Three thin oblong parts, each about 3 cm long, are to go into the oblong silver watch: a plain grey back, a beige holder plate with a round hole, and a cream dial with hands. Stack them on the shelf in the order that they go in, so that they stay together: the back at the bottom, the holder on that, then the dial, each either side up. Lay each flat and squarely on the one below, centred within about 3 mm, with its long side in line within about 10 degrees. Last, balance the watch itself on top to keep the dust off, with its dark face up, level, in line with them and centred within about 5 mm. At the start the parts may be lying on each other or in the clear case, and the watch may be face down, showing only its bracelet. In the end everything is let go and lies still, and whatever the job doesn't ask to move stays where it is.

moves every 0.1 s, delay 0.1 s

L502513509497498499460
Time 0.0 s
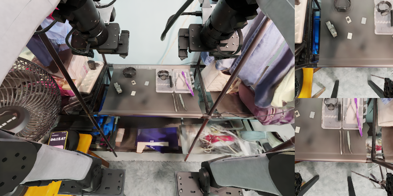C552 R534564340501588548600500497094 L471564341502587549600500496094

L503526519494496498460
L506545533491493497460
L508556544489490495472
L510562551489488494482
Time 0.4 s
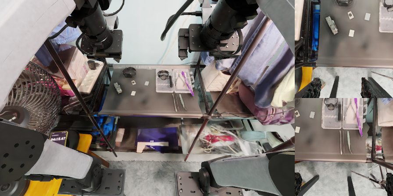C552 R534564340501588548600500497094 L471573346499591541600501499039

L511562555490487493495
L511562555490486493500
L511562554490486494500
L511558553490485494500
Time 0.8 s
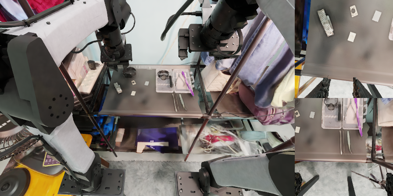C552 R534564340501588548600500497094 L474596362498597525599499511029

L511551553491485495500
L510545549491485495500
L508543543490485496500
L505541532488485497500
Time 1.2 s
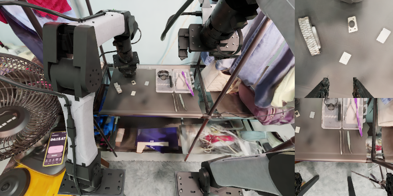C552 R534564340501588548600500497094 L477615379499599513597498524029

L502539522486486499500
L499535508486488500500
L496532499488491500500
L494526492489494500500
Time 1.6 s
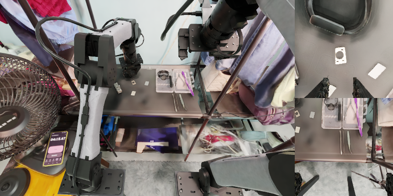C552 R534564340501588548600500497094 L480628391500600507594498534029

L494521493492495500500
L495515494494497500500
L496511494495497500500
L497509495495498500500
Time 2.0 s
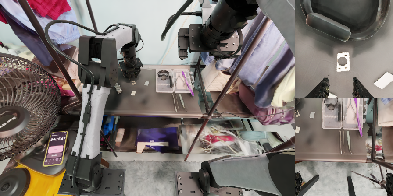C552 R534564340501588548600500497094 L479633391500600503593499537029

L497509495495498500500
L497509495495498500500
L497507495496498500500
L497505496496498500500
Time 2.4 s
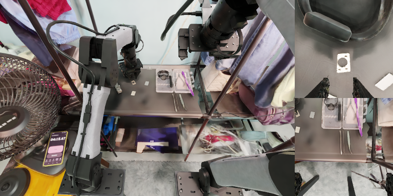C552 R534564340501588548600500497094 L479634391500600502593500537029

L497504495497498500500
L498503495497498501500
L498501494497499501500
L499501494
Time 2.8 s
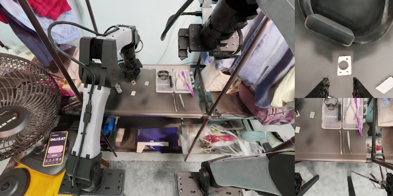C552 R534564340501588548600500497094 L478635391500600501592500539029

L499501496
hold
hold
hold
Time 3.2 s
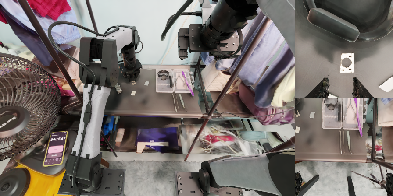C552 R534564340501588548600500497094 L478635390500600499592501539029

L501503502500499500500
L501506505
L501507507500497500500
L501507507500497500500
L501503505
L501500503
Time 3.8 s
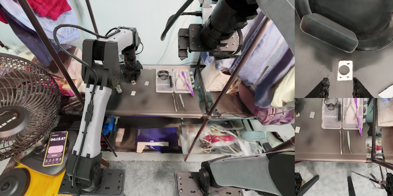C552 R534564340501588548600500497094 L478638391499600498591501541029

L500498502
L500498502
L500499502
L500499502
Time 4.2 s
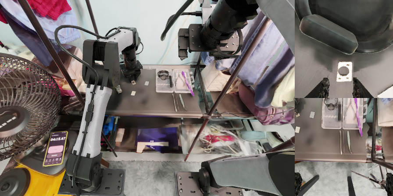C552 R534564340501588548600500497094 L478638391499600498591501542029

L500503501
L500507500
L500509500
L500511500
L500512500
L500513501
L501512502
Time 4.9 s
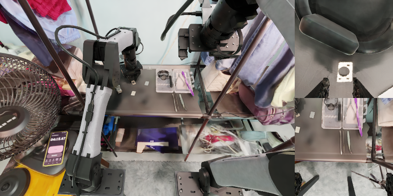C552 R534564340501588548600500497094 L478638391499600498591502542029

L501513503
L500511502
L500510502
L500509502
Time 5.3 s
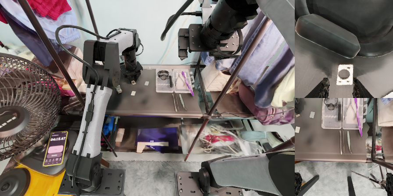C552 R534564340501588548600500497094 L478640391499600497591502542029

L501508503
L500507503502500500495
L501505503502500500495
L500503503501500500495
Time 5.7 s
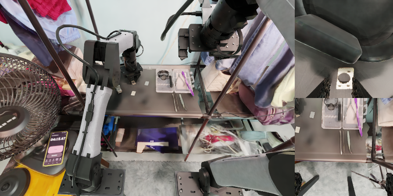C552 R534564340501588548600500497094 L478641391499600498591502542025

L500501502501500500495
L500501501501500500495
L500501499500500500495
L500501499500500500495
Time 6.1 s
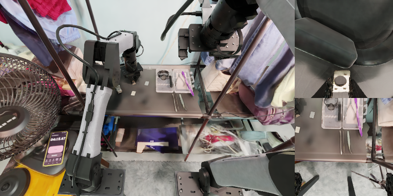C552 R534564340501588548600500497094 L479642392500600499591500542019

L499501498499500501495
L499501498499500501495
L499501498499500501495
L499500499500500500495
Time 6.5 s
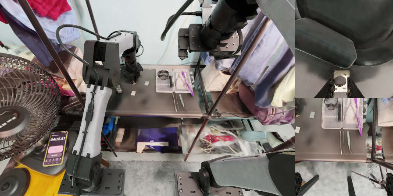C552 R534564340501588548600500497094 L479642392500600499591500542016

L499500499500500500508
L499501498
L499501498
L499501497
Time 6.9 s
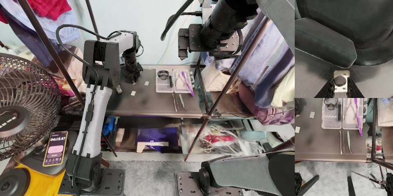C552 R534564340501588548600500497094 L479642392500600499591500542016

L499501498
L499501498
L499501497
L499501497
L499493497
L499485497
L499477498
L499469499
L509455496499510501500
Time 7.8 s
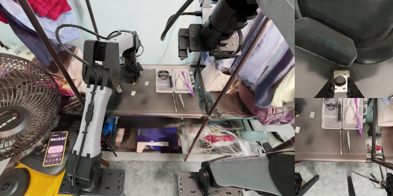C552 R534564340501588548600500497094 L479641392500600499591500542016

L517447491499520501500
L532463481497533502500
L545484471494543503500
L545508472493549504500
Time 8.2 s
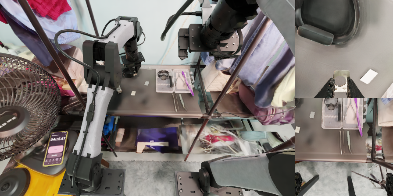C552 R534564340501588548600500497094 L484627394502600505596497528016

L536518482495550503500
L520522492496543502500
L510524497497537502500
L505516501499525501500
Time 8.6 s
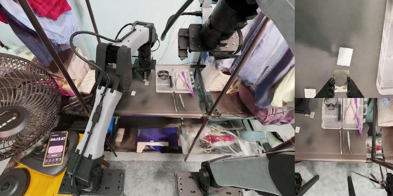C552 R534564340501588548600500497094 L496633388500600499599500485016

L506507502501517500500
L504501502501510500500
L503500501501507500500
L503499500500506500500
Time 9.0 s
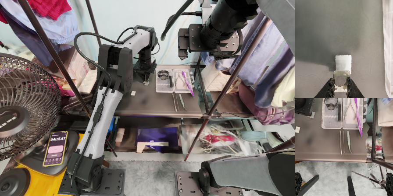C552 R534564340501588548600500497094 L496636388500600498596499473016

L503499500500505500500
L502499499500505500500
L502498499500504500500
L502497500500504500500
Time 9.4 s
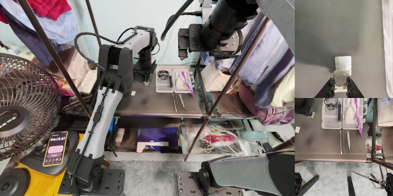C552 R534564340501588548600500497094 L496637388500600498596499471016

L502498500
L502497500
L501497498
L501497498
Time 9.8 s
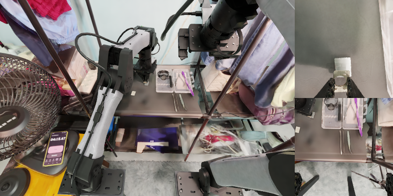C552 R534564340501588548600500497094 L496637389500600499595499468016

L501498498
L501498498
L500499498
L499501497
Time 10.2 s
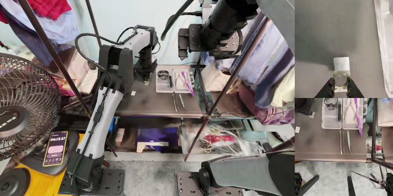C552 R534564340501588548600500497094 L497636389501600500595499468016

L499502497
L499502498
L499502498
L499502498
L499502498
L499502498
L499501499
hold
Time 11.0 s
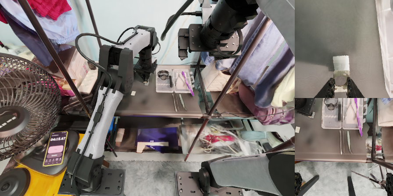C552 R534564340501588548600500497094 L496636388500600498595499467016

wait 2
L501501503
L502503505501499500500
L503504507
L503503507
L503500506
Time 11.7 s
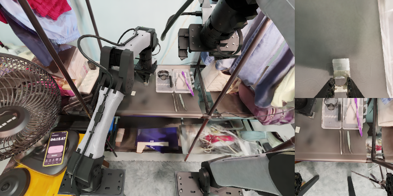C552 R534564340501588548600500497094 L497638388500600498595499468016

L502498504
L502497503
L502498503
L502498503
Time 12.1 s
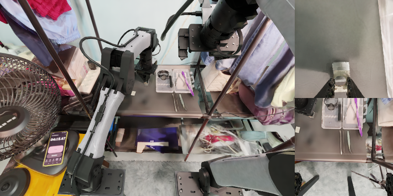C552 R534564340501588548600500497094 L497638389500600498595499468016

L502498503
L502502502
L501506501
L500508501
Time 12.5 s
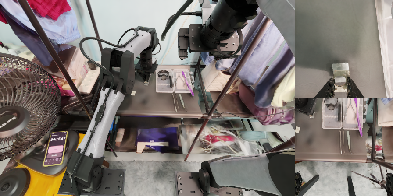C552 R534564340501588548600500497094 L497638390500600499595499468016

L500510501
L501509502
L501509502
L501507503
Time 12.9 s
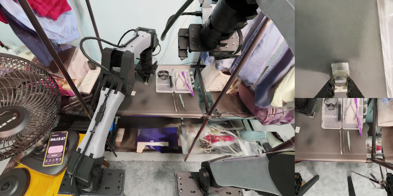C552 R534564340501588548600500497094 L497638389500600498595499468016

L501507503
L501505504
L501505503
L501503503
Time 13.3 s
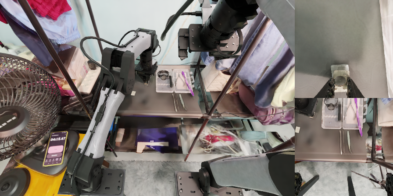C552 R534564340501588548600500497094 L497640389500600497595499468016

L501501503
L501497503
L501497502
L500497502
L500497502
L500497502
L500497502
L500497502
L500497501
L500498501
L500498501
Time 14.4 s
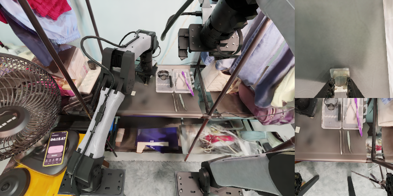C552 R534564340501588548600500497094 L497641389500600497595499468016

L500498501
L500498501
L500498501
L500498501
L500498501
L500498501
L500498501
L501494501500499500500
L501490501
L501488502502499499500
L500491498502499500500
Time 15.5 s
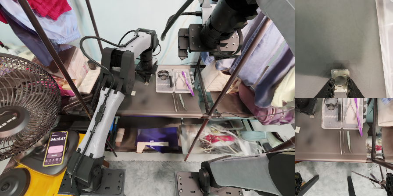C552 R534564340501588548600500497094 L498639391501600501595499468016

L499496494
L500492497
L501489501
L501490500
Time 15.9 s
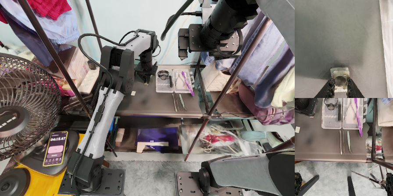C552 R534564340501588548600500497094 L497640390501600500595499469016

L500491499
L500492498
L500495498498500501500
L500499498496500502500
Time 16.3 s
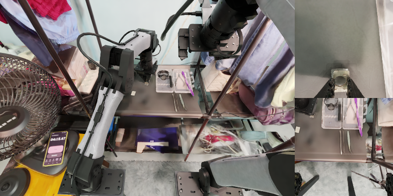C552 R534564340501588548600500497094 L498639390501600502595499469016

L500503497496500502500
L497518492493500503500
L494533483489500504500
L494533484489500504500
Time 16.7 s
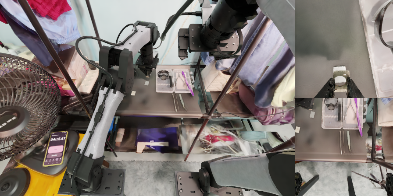C552 R534564340501588548600500497094 L499632394503600508595499469016

L495531486490500504500
L497524491493500503500
L497524491493500503500
L497522492493500503500
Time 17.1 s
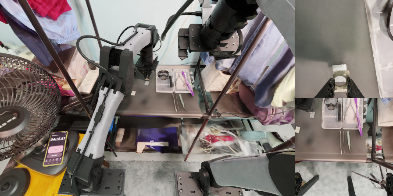C552 R534564340501588548600500497094 L498635392502600504595499469016

L497518492494501502500
L498508495497501501500
L500498499
L500496499
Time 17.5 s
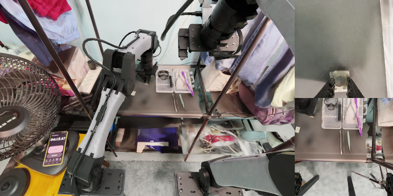C552 R534564340501588548600500497094 L498641390500600498595500469016

L500496500
L500496500
L500495500
L500496500
L500496500
L500496500
L500496501
L501496501
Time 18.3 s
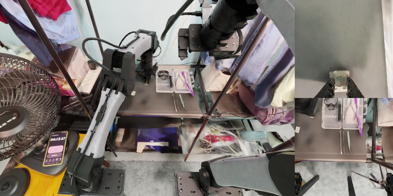C552 R534564340501588548600500497094 L497641389500600498595500469016

L501496502
L501496502
L501496502
L501496503
L501496503
L501496503
L501496503
L501494502
L501491500
L501489500
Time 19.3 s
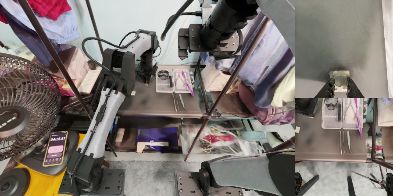C552 R534564340501588548600500497094 L497641389500600498595500469016

L501489499
L501493498
L500497497
L500499497
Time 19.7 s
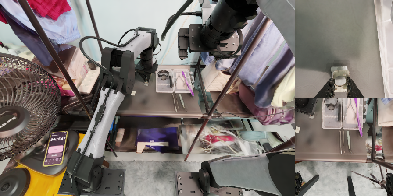C552 R534564340501588548600500497094 L498638390500600500595500469016

L500499497
L500499497
L500499497
L500502497
L500504498
L500506498
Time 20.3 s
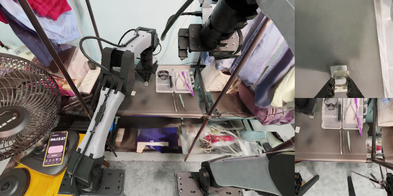C552 R534564340501588548600500497094 L498638389500600499595500469016

L500508499
L500508500
L501506502
L501506503
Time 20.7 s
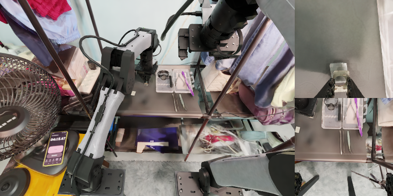C552 R534564340501588548600500497094 L497639388499600497595500469016

L502504505
L502504505
L502504505
L502504504
L501504502
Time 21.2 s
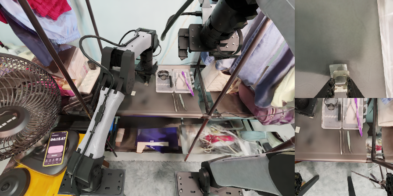C552 R534564340501588548600500497094 L497639389500600498595500469016

L500503501
hold
hold
hold
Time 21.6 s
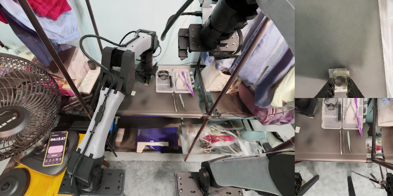C552 R534564340501588548600500497094 L498640389500600499595500469016

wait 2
L498498500
L497496500
L496496500
L495497500
L494498499
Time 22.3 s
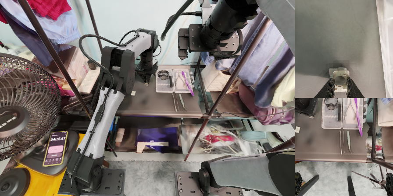C552 R534564340501588548600500497094 L498639389500600499595500469016

L495499499
L495500499
L496501500
L495501500
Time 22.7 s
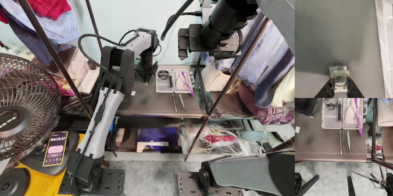C552 R534564340501588548600500497094 L498639389500600499595500468016

L497501499
L498502499
L498503499
L498504499
L498505499
L498504499
L498503501
L499501502
L499500503
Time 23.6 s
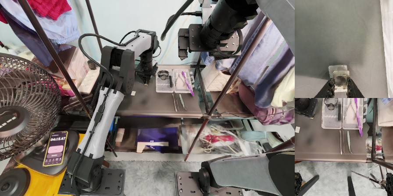C552 R534564340501588548600500497094 L497640388500600498595500468016

L499500503
L499499503
L499499503
L500499502
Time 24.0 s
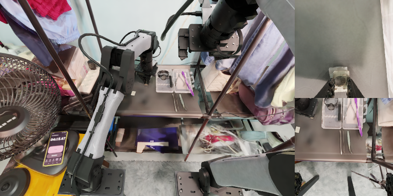C552 R534564340501588548600500497094 L497640388500600498595500468016

hold
hold
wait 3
L501499501500500500514
L501499501500500500510
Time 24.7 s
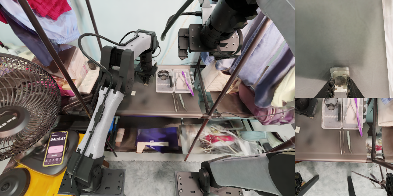C552 R534564340501588548600500497094 L497640389500600498595500468018

L500499501500500500505
L499502498
L499504496
L499504497
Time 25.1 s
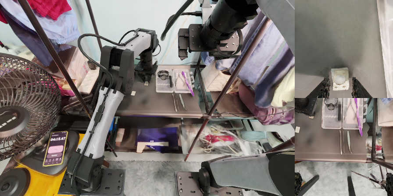C552 R534564340501588548600500497094 L497639390500600500595500468027

L499504497
L499503497
L499503497
L499503497
L499504497
L499504498
L500504498
L500503499
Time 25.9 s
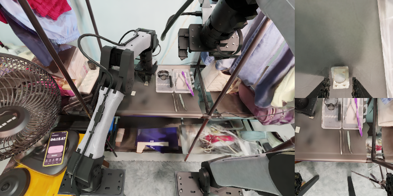C552 R534564340501588548600500497094 L497639389500600499595500468027

L500503499
L500503499
L500505499
L500505499
L500505499
L500504499
L500504499
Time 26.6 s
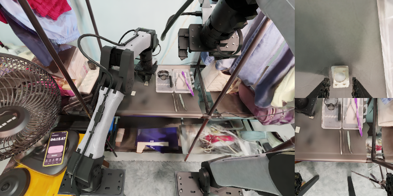C552 R534564340501588548600500497094 L497639389500600499595500468027

L500503499
hold
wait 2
L500493500
L500485499
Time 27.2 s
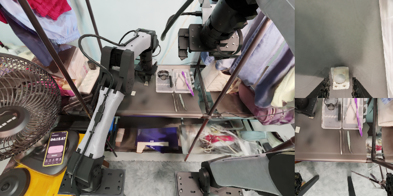C552 R534564340501588548600500497094 L497639389500600499595500468027

L500477500502500499500
L500473499504500499500
L488467482501498500510
L477455467500497500510
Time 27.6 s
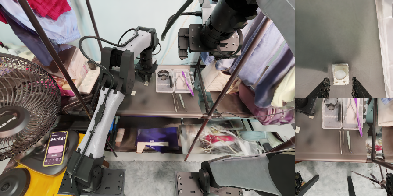C552 R534564340501588548600500497094 L497638388499600497595500468029

L468454457503495499506
L464459461510493497500
L466482475512492496495
L472503491512492496495
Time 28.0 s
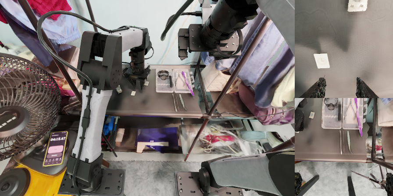C552 R534564340501588548600500497094 L486631369497599488596500472035

L484514511512493497495
L491516518511494497500
L498506522512496497500
L499502518510497498500
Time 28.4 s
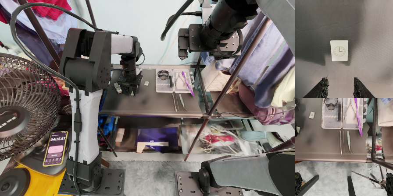C552 R534564340501588548600500497094 L479636366499600491597499477030

L499500512507498499500
L499498509506498499500
L498498507505498499500
L498498506504498500500
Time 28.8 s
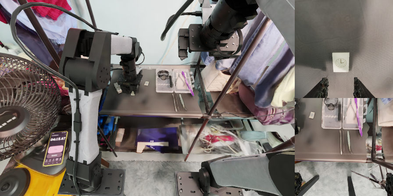C552 R534564340501588548600500497094 L479637368500600495597499477030

L498497505504498500500
L498496505503498500500
L499496504503498500500
L499495503503498500500
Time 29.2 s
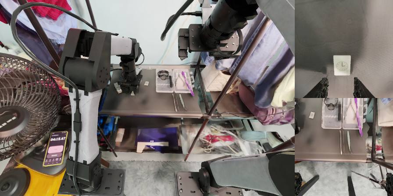C552 R534564340501588548600500497094 L479638369500600497598499478030

L500495502
L500494501
L501492502
L501493502
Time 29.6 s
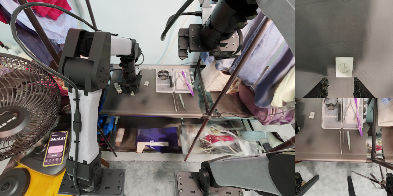C552 R534564340501588548600500497094 L479638369499600498598500479030

L501496501
hold
hold
hold
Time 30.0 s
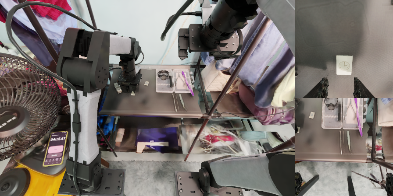C552 R534564340501588548600500497094 L479637370500600499598500480030

L501505501
L502510503
L503513504
L503516503
L503516502
L502516500497501500500
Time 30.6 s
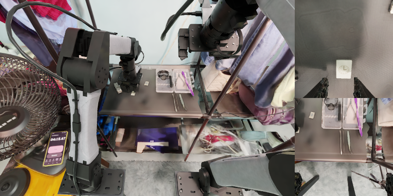C552 R534564340501588548600500497094 L479637371500600502598500480030

L501516498496501500500
L501516497496501500500
L502517497496501500500
L502519497496501500500
L502519497496501500500
L501516498497501500500
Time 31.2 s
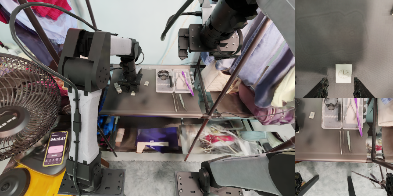C552 R534564340501588548600500497094 L479638372500600501598500480030

L501510498
L501508498
L501508497
L501508496
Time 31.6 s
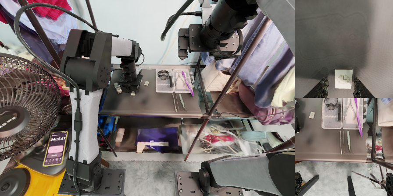C552 R534564340501588548600500497094 L479640372500600501598500480030

L501508496498501500495
L500508496498501500495
L500506497498501500495
L500503498499500500495
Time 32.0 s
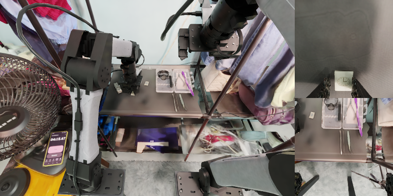C552 R534564340501588548600500497094 L479642371500600500598500480026

L501502499499500500495
L501502499499501500495
L500502499499500500495
L500502499499500500495
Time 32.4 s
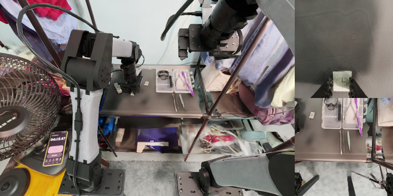C552 R534564340501588548600500497094 L479642371500600500598500480020

L500502499499500500495
L500502499499500500495
L500502499499500500495
L500502499499500500495
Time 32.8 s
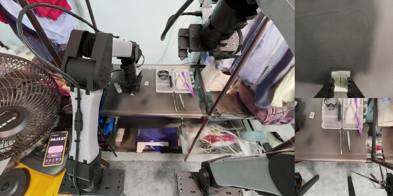C552 R534564340501588548600500497094 L479642371500600500598500480017

L501502499499500500508
L501502499
L500502499
L500502499
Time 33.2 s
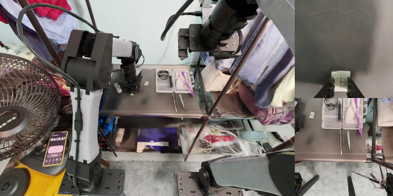C552 R534564340501588548600500497094 L479642371500600500598500480016

L500502499
L500502498
L500502499
L500502499
L501494499
L501486499
L500478499
L500471499
L507454508
L514439515
L526449529
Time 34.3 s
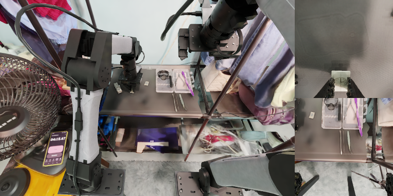C552 R534564340501588548600500497094 L480635374500600500598500480016

L536470531497501500500
L535503517493501501500
L529521502491500502500
L517521489491499502500
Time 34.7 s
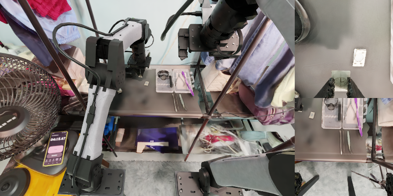C552 R534564340501588548600500497094 L491629389501600505597500477016

L513512493496498501500
L510500497
L508494500
L507493500
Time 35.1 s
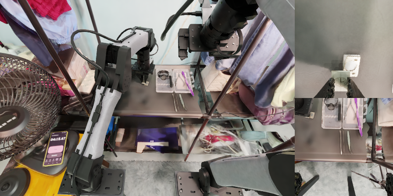C552 R534564340501588548600500497094 L494637387499600498597501477016

L506493501
L506492501
L506491501
L506491501
L506491501
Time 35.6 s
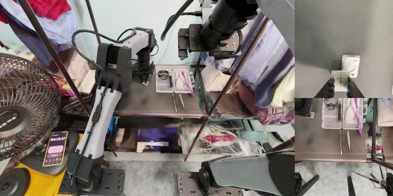C552 R534564340501588548600500497094 L494638387498600498597501478016

L505491502
L503491502
L501493501
L499496499
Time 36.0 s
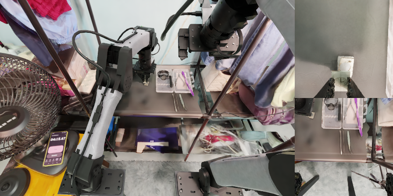C552 R534564340501588548600500497094 L496636388499600500598501478016

L499497498
L499497498
L499497498
L499497498
L499497499
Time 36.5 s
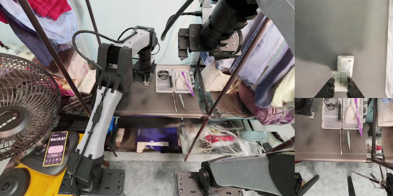C552 R534564340501588548600500497094 L496636388499600499598501478016

L499498499
L499498500
L500498500
L500498500
L499498500
L500498500
hold
L500498500
L500498500
hold
L501500502
L502502503
L503503504
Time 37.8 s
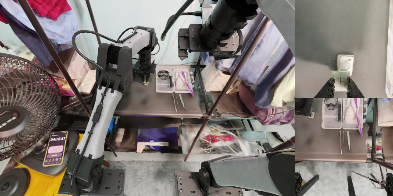C552 R534564340501588548600500497094 L495636387499600499598501478016

L504504506
L503507504
L502511502
L501515499497500501500
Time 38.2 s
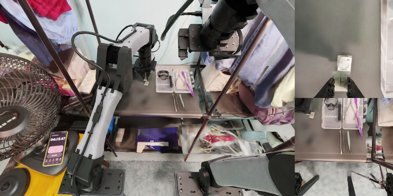C552 R534564340501588548600500497094 L496633389500600502598500479016

L501515499497500501500
L502515499
L502516500
L501518500
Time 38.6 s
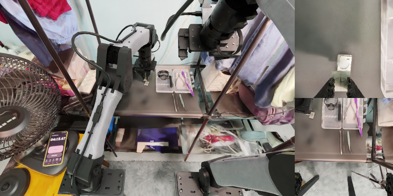C552 R534564340501588548600500497094 L496633389500600501598500479016

L501519499
L501514500
L502511501
L502510501
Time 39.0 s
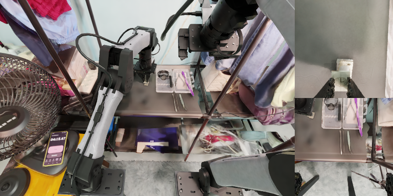C552 R534564340501588548600500497094 L496637389499600499598501478016

L502510501
L502508502
L502507503
L503506503
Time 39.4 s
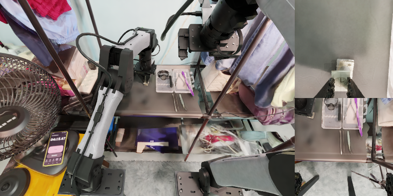C552 R534564340501588548600500497094 L496638388499600498598501478016

L502506503
L502504503
L502502503
L502500502
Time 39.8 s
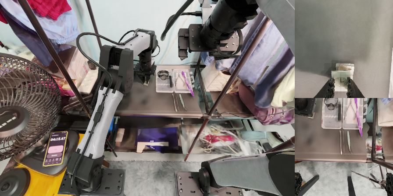C552 R534564340501588548600500497094 L496639388499600498598501479016

hold
hold
hold
hold
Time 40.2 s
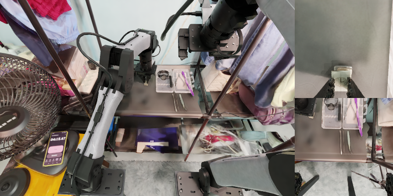C552 R534564340501588548600500497094 L497640389499600499598500478016

hold
L499500499500500500514
L499500499500500500510
L500499500500500500505
L500495502
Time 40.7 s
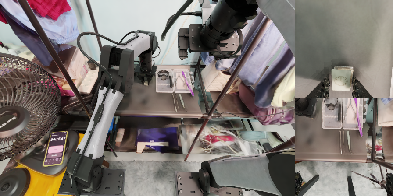C552 R534564340501588548600500497094 L496641388499600498598501478027

L501495503
L501495503
L501495503
L500495502
L500497501
hold
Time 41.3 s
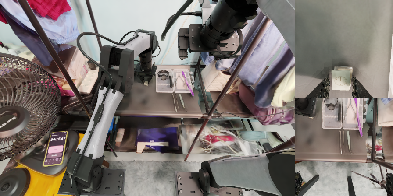C552 R534564340501588548600500497094 L496640389499600499598501478027

hold
hold
hold
hold
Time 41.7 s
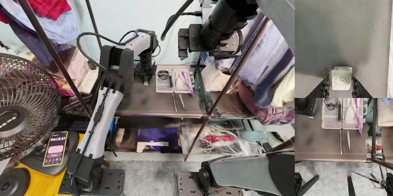C552 R534564340501588548600500497094 L497640389499600499598500478027

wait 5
L499492499
L500484499
L500478500502500499500
L499479498502500499500
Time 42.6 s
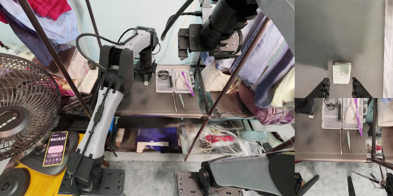C552 R534564340501588548600500497094 L497636390500600501598500479027

L478475487498493500518
L458464480497486501518
L438465473498478500510
L422471474501471500500
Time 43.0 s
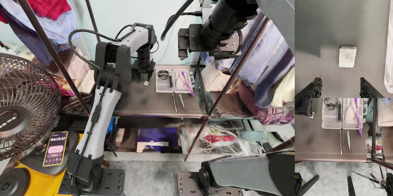C552 R534564340501588548600500497094 L492631385499600497599500484044

L423484478503467500500
L434494487506467500500
L453509499507468500500
L465519505507470500500
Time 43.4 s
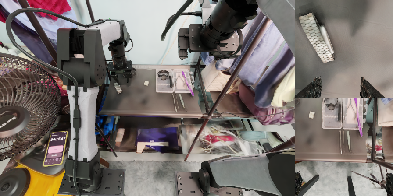C552 R534564340501588548600500497094 L467626375499600492598502517044

L479522512507476500500
L486520514507482501500
L492514514507489501500
L492513510505493501500
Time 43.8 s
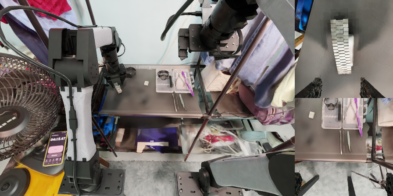C552 R534564340501588548600500497094 L461631377500600495592502538044

L493512505503495501500
L493510503502497501500
L493509502
L493509502
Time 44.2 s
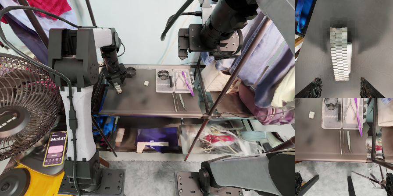C552 R534564340501588548600500497094 L461632378500600498591501541044

L493509501
L494507501
L497504501
L499502502
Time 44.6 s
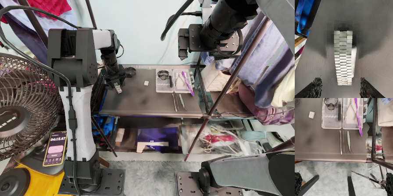C552 R534564340501588548600500497094 L459634378500600498591500542044

hold
hold
L500501498
L500501498
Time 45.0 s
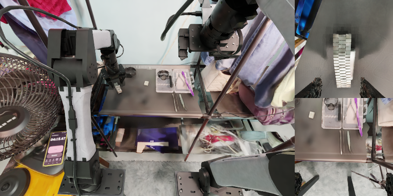C552 R534564340501588548600500497094 L459634379500600500590500543044

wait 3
L499505502
L498510505
L497513506
L497515507
L497511506
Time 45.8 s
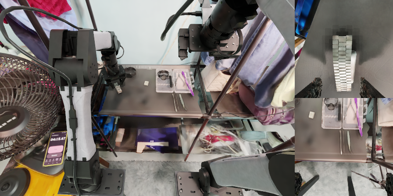C552 R534564340501588548600500497094 L459636379500600499590500543044

L497506506
L497503505
L497502504
L497507504
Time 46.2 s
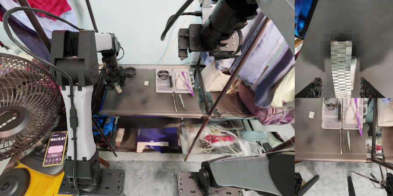C552 R534564340501588548600500497094 L459638379500600499590500543044

L497512503
L498514503
L498515501
L499511500
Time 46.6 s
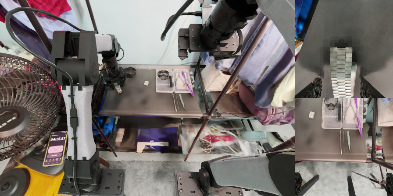C552 R534564340501588548600500497094 L459640380500600499590500543044

L498508500
L498505500
L498505500
L498505499499500500495
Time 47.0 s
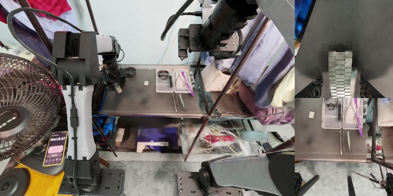C552 R534564340501588548600500497094 L459641381500600500590500543044

L499505499499500500495
L499504499499500500490
L499503499499500500490
L500503499499500500490
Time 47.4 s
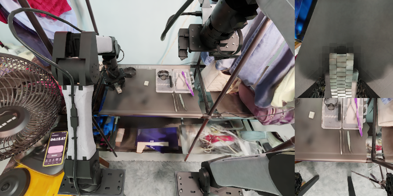C552 R534564340501588548600500497094 L459642381500600500590500543035

L500502499499500500490
L500502498499500500490
L500502498499500500491
L500502498499500500495
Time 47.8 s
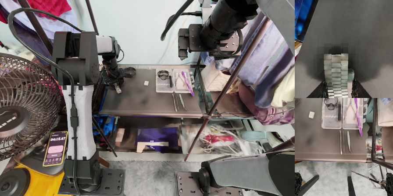C552 R534564340501588548600500497094 L458642381500600500590500543026

L500502498499500500495
L500502498499500500495
L500502498499500500505
L500502498
L500502498
L500502499
L500502498
L500502498
L500502498
R496505507 L500494498
R492509514 L500486498
R486516524499505512500 L500478499
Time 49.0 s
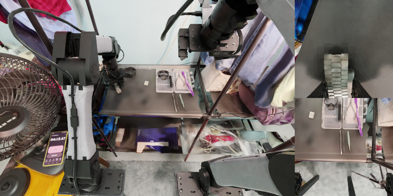C552 R534564341501588548600500498094 L458642381500600500590500543026

R480523534499509523500 L500471499
R474526540496514536500 L507450500500501499500
R470525544495518545500 L513433500500501498500
R465522547492519553500 L528422497501507488500
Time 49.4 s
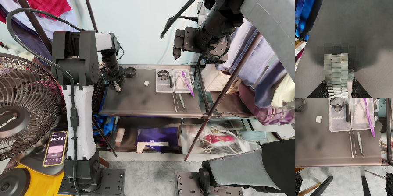C552 R531572348490589545598518487094 L458636381500600499590501543026

R462521546489519557500 L541418492502512479500
R461519545483518560500 L558426485503519468500
R460516543479517561500 L570429482506525461500
R461513539474514560500 L574429483512528455500
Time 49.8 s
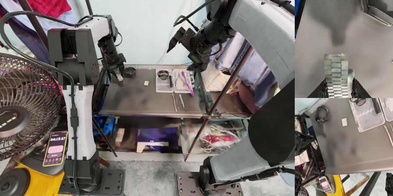C552 R524582361456581538572557461094 L466621383516599499592486537026

R464511534471512559500 L575425487518528452500
R467507529467509557500 L571425490524527449500
R471505524464506555500 L566429492527526447500
R475502518463502550500 L559435496532524447500
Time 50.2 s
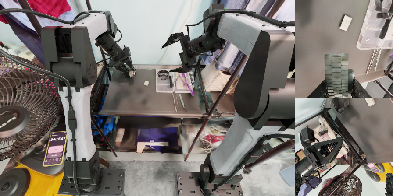C552 R515591372424559527529568432094 L482610379554584499584447515026

R479497515464499546500 L553437501536521447500
R485488511473498537500 L543437503538517449500
R490484507480498529500 L535434506541514450500
R494483502487498520500 L525434507538510458500
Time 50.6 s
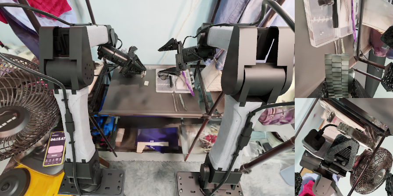C552 R509596376407535513505547412094 L495607376584554501554416493026

R497484502493498514500 L519436506535508465500
R499489501495499511500 L513438506528506475500
R500493500495499509500 L509441504522505482500
R500496500495499508500 L506445502517505487500
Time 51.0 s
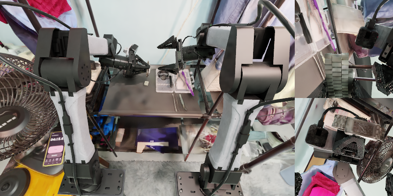C552 R508593377404527511502544410094 L499604377595531507532409474026

R500497500495499507500 L505450498514504490500
R500497500496499505500 L504453496512504491500
R500497500497499504500 L504454496512504491500
R500497499 L503458495510504492500
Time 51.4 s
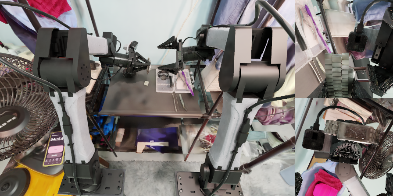C552 R508593378403523510500541409094 L499600378596527508528409469026

R500498498 L503469496507503494500
R500501498 L502483498504502496500
L501493501
L500498501
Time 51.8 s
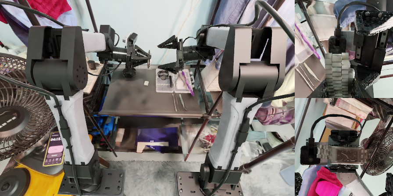C552 R508592377403521509500539408094 L500592377598520507521410461026

L500499502
hold
hold
L500503500
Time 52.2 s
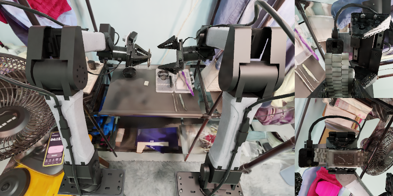C552 R508592377403521509500539408094 L500591377598519507520411460026

L500503500
L500503500
L500503500
L500503500
L500503500
L500503500
L500503500
L500503500
L500503500
L500503500
R495501502 L500503500
R490502504499501499500 L500503500
R484503505 L500503500
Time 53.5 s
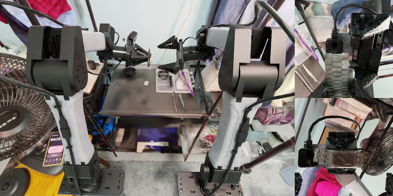C552 R508592377403521509500539408094 L500590377598519507520411460026

R481504504497501499500 L500503500
R478502502 L500503500
R478498502 L500503500
R482496502 L500502500
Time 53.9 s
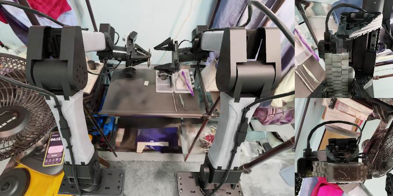C552 R503595379403521508499535406094 L500591378598520507521411460026

R485493501502501498500 L500502500
R488490500503501498500
R490490499503501498500
R493491498503501499500
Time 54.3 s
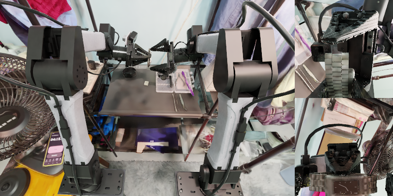C552 R500596380403521508500534406094 L500591378598520507521411460026

R495491497503501499500
R496491496503501499500
R496491495503501499500
R496491495504501499500
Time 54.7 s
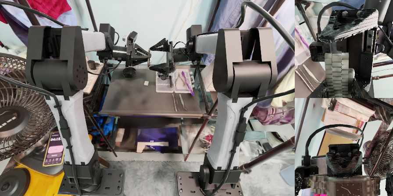C552 R499597381403521509499534406094 L500591378598520507521411460026

R496490496504500499500
R497489498504500499500
R498492500
R500497501
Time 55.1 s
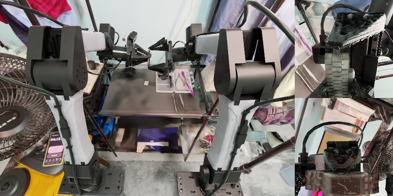C552 R498595379403522509499536407094 L500591378598520507521411460026

hold
hold
hold
R500500500500500500495
R500500500500500500495
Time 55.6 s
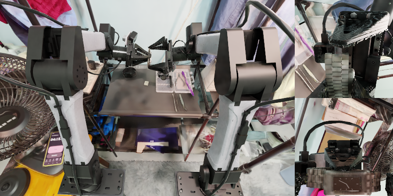C552 R498594379403522510499536407093 L500591378598520507521411460026

R500500500500500500490
R500500500500500500490
R500500500500500500490
R500500500500500500490
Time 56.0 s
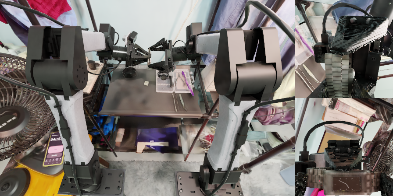C552 R498594379403522510499536407081 L500591378598520507521411460026

R500499500500500500490
R500499501500500500495
R500499501500500500495
R500499501500500500495
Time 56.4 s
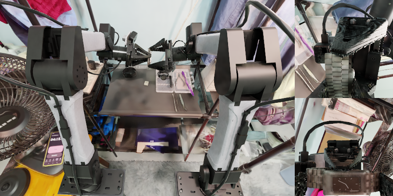C552 R498594379403522510499536407079 L500591378598520507521411460026

R500499501500500500505
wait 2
L500501499500500500525
L500501499500500500525
L500501499500500500515
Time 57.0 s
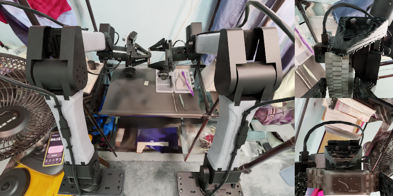C552 R498594380403522510499536407079 L500591378598520507521411460041

hold
R500502498
R500501499
hold
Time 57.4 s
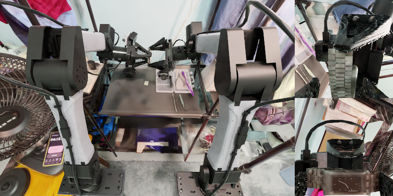C552 R498594380403523510499537407079 L500591377598520507521410461049

hold
hold
hold
R505504499 L487495498501499502500
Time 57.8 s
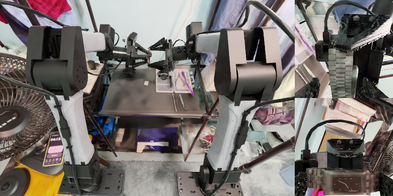C552 R498594380403523510499536407079 L500591377598520507521410461049

R510507499 L474491494501498504500
R512514501507498497500 L460481482503492515500
R513521504514497495500 L452472473505487525500
R511532508525493488500 L452463457507483536500
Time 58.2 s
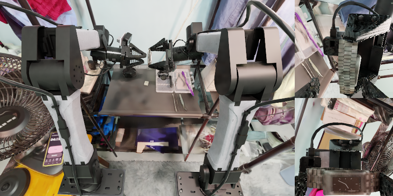C552 R499594379403524509501540408079 L492591376596526511529411464049

R508544509533490482500 L455454447509481543500
R504551510542486476500 L460457443507479548500
R502552508548482473500 L461467445504476551500
R501552509552477470500 L463477450500473552500
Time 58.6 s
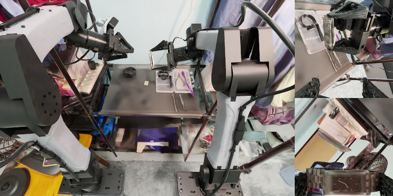C552 R501599382406532511513563423079 L482576364579553530561430462049

R498551509554472468500 L467477453499472552500
R498552508554467467500 L467473461501472549500
R500552507554463466500 L463472466503471547500
R503551506552459466500 L462478474504475536500
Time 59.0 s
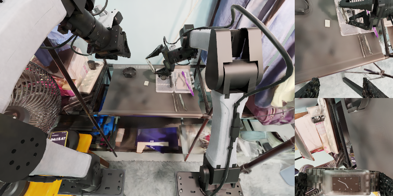C552 R500610386417554512551583478079 L479569348534584542594473478049

R505550505550456465500 L463481480504479526500
R506548504546453465500 L467485488504484516500
R507547503543451466500 L475483492505489510500
R507544502539450467500 L484483495506493506500
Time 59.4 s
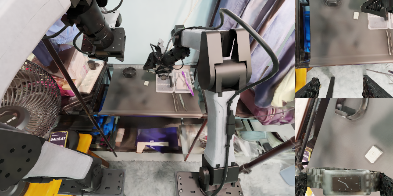C552 R498618388431572513569559542079 L474568343507590543600496492049

R509543500535449468500 L489483496506496504500
R509540500529451470500 L491482497507497503500
R509537500525453471500 L492482498507497502500
R509534499517464477500 L493484498506498501500
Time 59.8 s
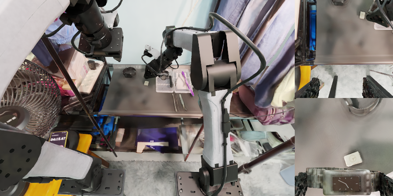C552 R498625388447584513550518585079 L472567342503590544600499495049

R509532497510474483500 L495489497504499501500
R509529497504484489500 L497495498
R508527498501491492500
R506524498499495494500
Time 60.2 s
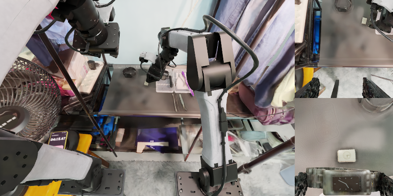C552 R498628388456589513528500596079 L470564342501587549600501497049

R505522498498497496500 L501501501
R504522498497498496500 L501501501
R504522498497498497500
R504521498497499497500 L501501501
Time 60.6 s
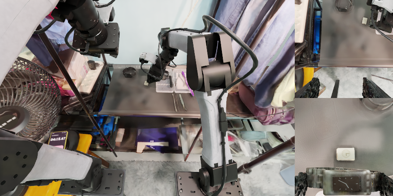C552 R499629388457589513526498597079 L470564342501587549600501497049

R504520498497499497500
R504517498498499497500
R503511499
R501505500
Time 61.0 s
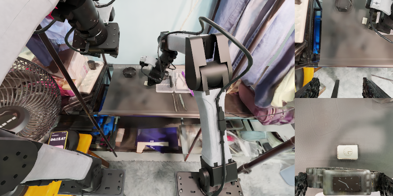C552 R500633387459590511525500597079 L470564342501587549600501497049

R500502500
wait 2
R500502498
R500501498
R500501498
hold
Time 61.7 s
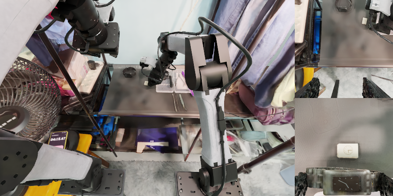C552 R500634387459591511524500597079 L470564342501587549600501497049

hold
hold
hold
hold
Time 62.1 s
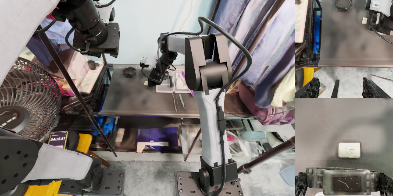C552 R500635386459591510524500597079 L470564342501588548600501497049

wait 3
R496500503
R492502504
R489503506
R487504508
R487504511
R489502512
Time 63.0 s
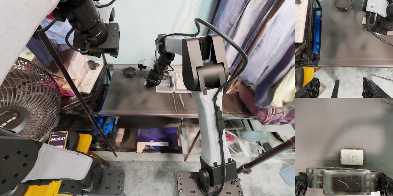C552 R497636386459591509522501597079 L470564342501588548600501497049

R491500512
R492500510500502500500
R493500509
R493500507
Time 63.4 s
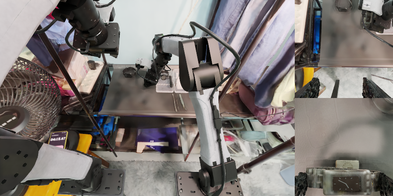C552 R494637389459591510522499598079 L470564342501588548600501497049

R496500505
R498500503
R499499502
R500499502
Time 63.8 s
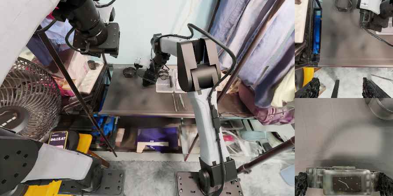C552 R493637390459590510521499598079 L470564342501588548600501497049

R500499502
R500499502
R500502501
R500506499
R501508498
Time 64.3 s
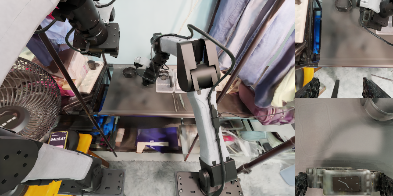C552 R493637391459590511523499597079 L470564342501588548600501497049

R500509498
R500507498
R500506499
R500506498
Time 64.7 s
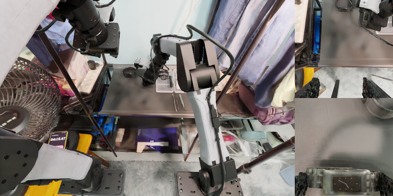C552 R493638391459591510524500597079 L470564342501588548600501497049

R500506498
R500505498
R500505498
R500505498
R501505498
R501504498
R501502499
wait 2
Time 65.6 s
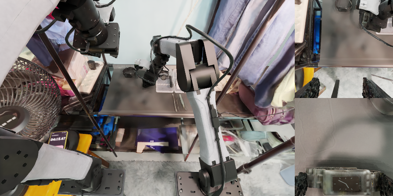C552 R493640390460591509524501597079 L470564342501588548600501497049

hold
hold
hold
hold
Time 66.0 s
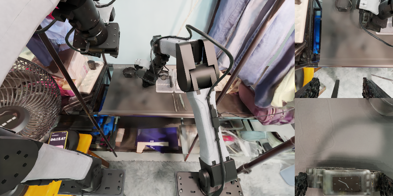C552 R493640390459591510524500597079 L470564342501588548600501497049

R500501500
R500502500
R500502500
hold
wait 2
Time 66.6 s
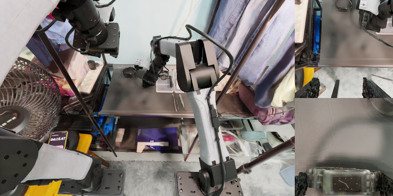C552 R493640390459591510524500597079 L470564342501588548600501497049

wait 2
R500501500500500500515
R500501500500500500515
R500501500500500500510
hold
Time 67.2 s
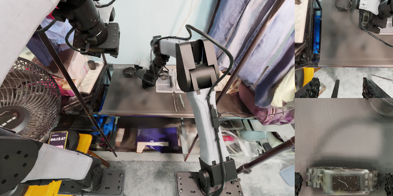C552 R493640390459591510524500597093 L470564342501588548600501497049

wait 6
R500492500
R500484500
R500476500
R500468501
R504442496
R509419488
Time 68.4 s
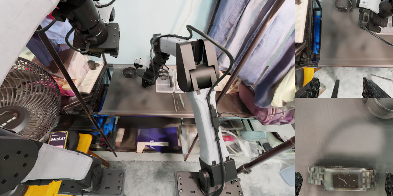C552 R493637391459591510524500597093 L470564342501588548600501497049

R523407469
R535399452
R544399440502506500500
R549405438502512499500
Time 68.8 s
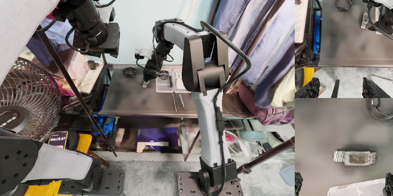C552 R497618383460591508525502597093 L470564342501588548600501497049

R547420440500520497500
R544431441498526496500
R542439444498532496500
R542442446498537496500
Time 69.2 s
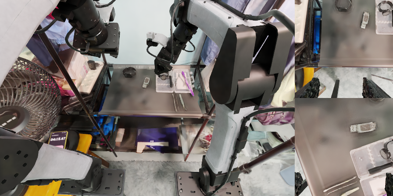C552 R510595367464592517541500591093 L470564342501588548600501497049

R541445450499540497500
R539448453500542497500
R536455456501543499500
R535460458501544499500
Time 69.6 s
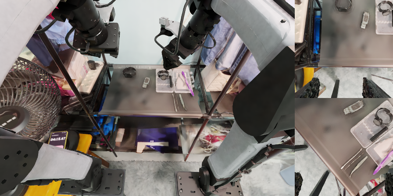C552 R520580355474592528571498571093 L470564342501588548600501497049

R532465463503544501500
R529468467505543501500
R525472472506541502500
R523475475507540503500
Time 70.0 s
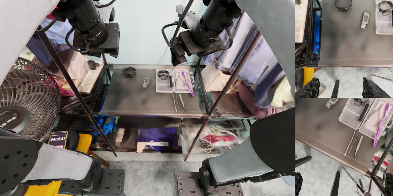C552 R527572347485592536591498542093 L470564342501588548600501497049

R518479480508535503500
R516482484509532503500
R513485488508522501500
R512486492507515500500
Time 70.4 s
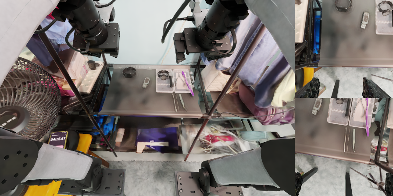C552 R531568342496591542600500508093 L470564342501588548600501497049

R510486494507509500500
R509486494506506499500
R508486494506504499500
R507486494506503499500
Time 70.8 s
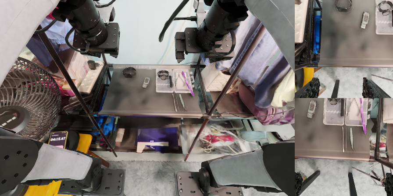C552 R533568342500590543600501499093 L470564342501588548600501497049

R506487494506502499500
R504490496504501500500
R502495499
hold
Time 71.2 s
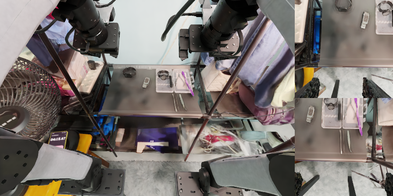C552 R534565340501588548600500497093 L470564342501588548600501497049

R500500502
hold
hold
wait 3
R499501501
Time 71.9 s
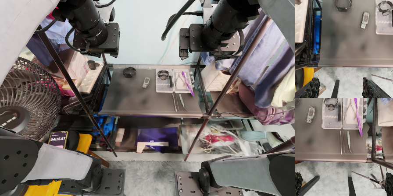C552 R534564340501588548600500497093 L470564342501588548600501497049

R499502501
hold
hold
hold
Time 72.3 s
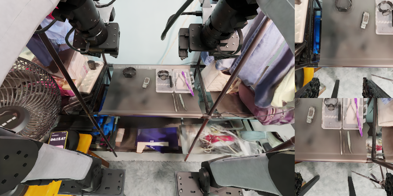C552 R534564341501588548600500497093 L470564342501588548600501497049

hold
hold
hold
hold
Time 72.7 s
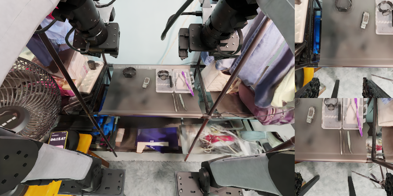C552 R534564341501588548600500497093 L470564342501588548600501497049

hold
hold
hold
hold
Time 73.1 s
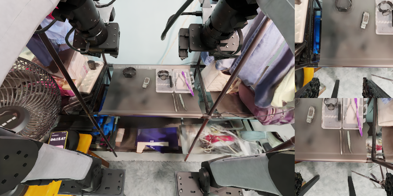C552 R534564341501588548600500497093 L470564342501588548600501497049

hold
hold
hold
hold
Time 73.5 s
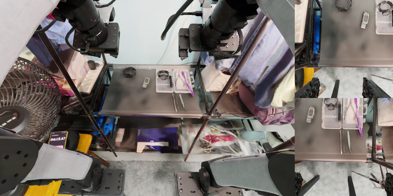C552 R534564341501588548600500497093 L470564342501588548600501497049

done
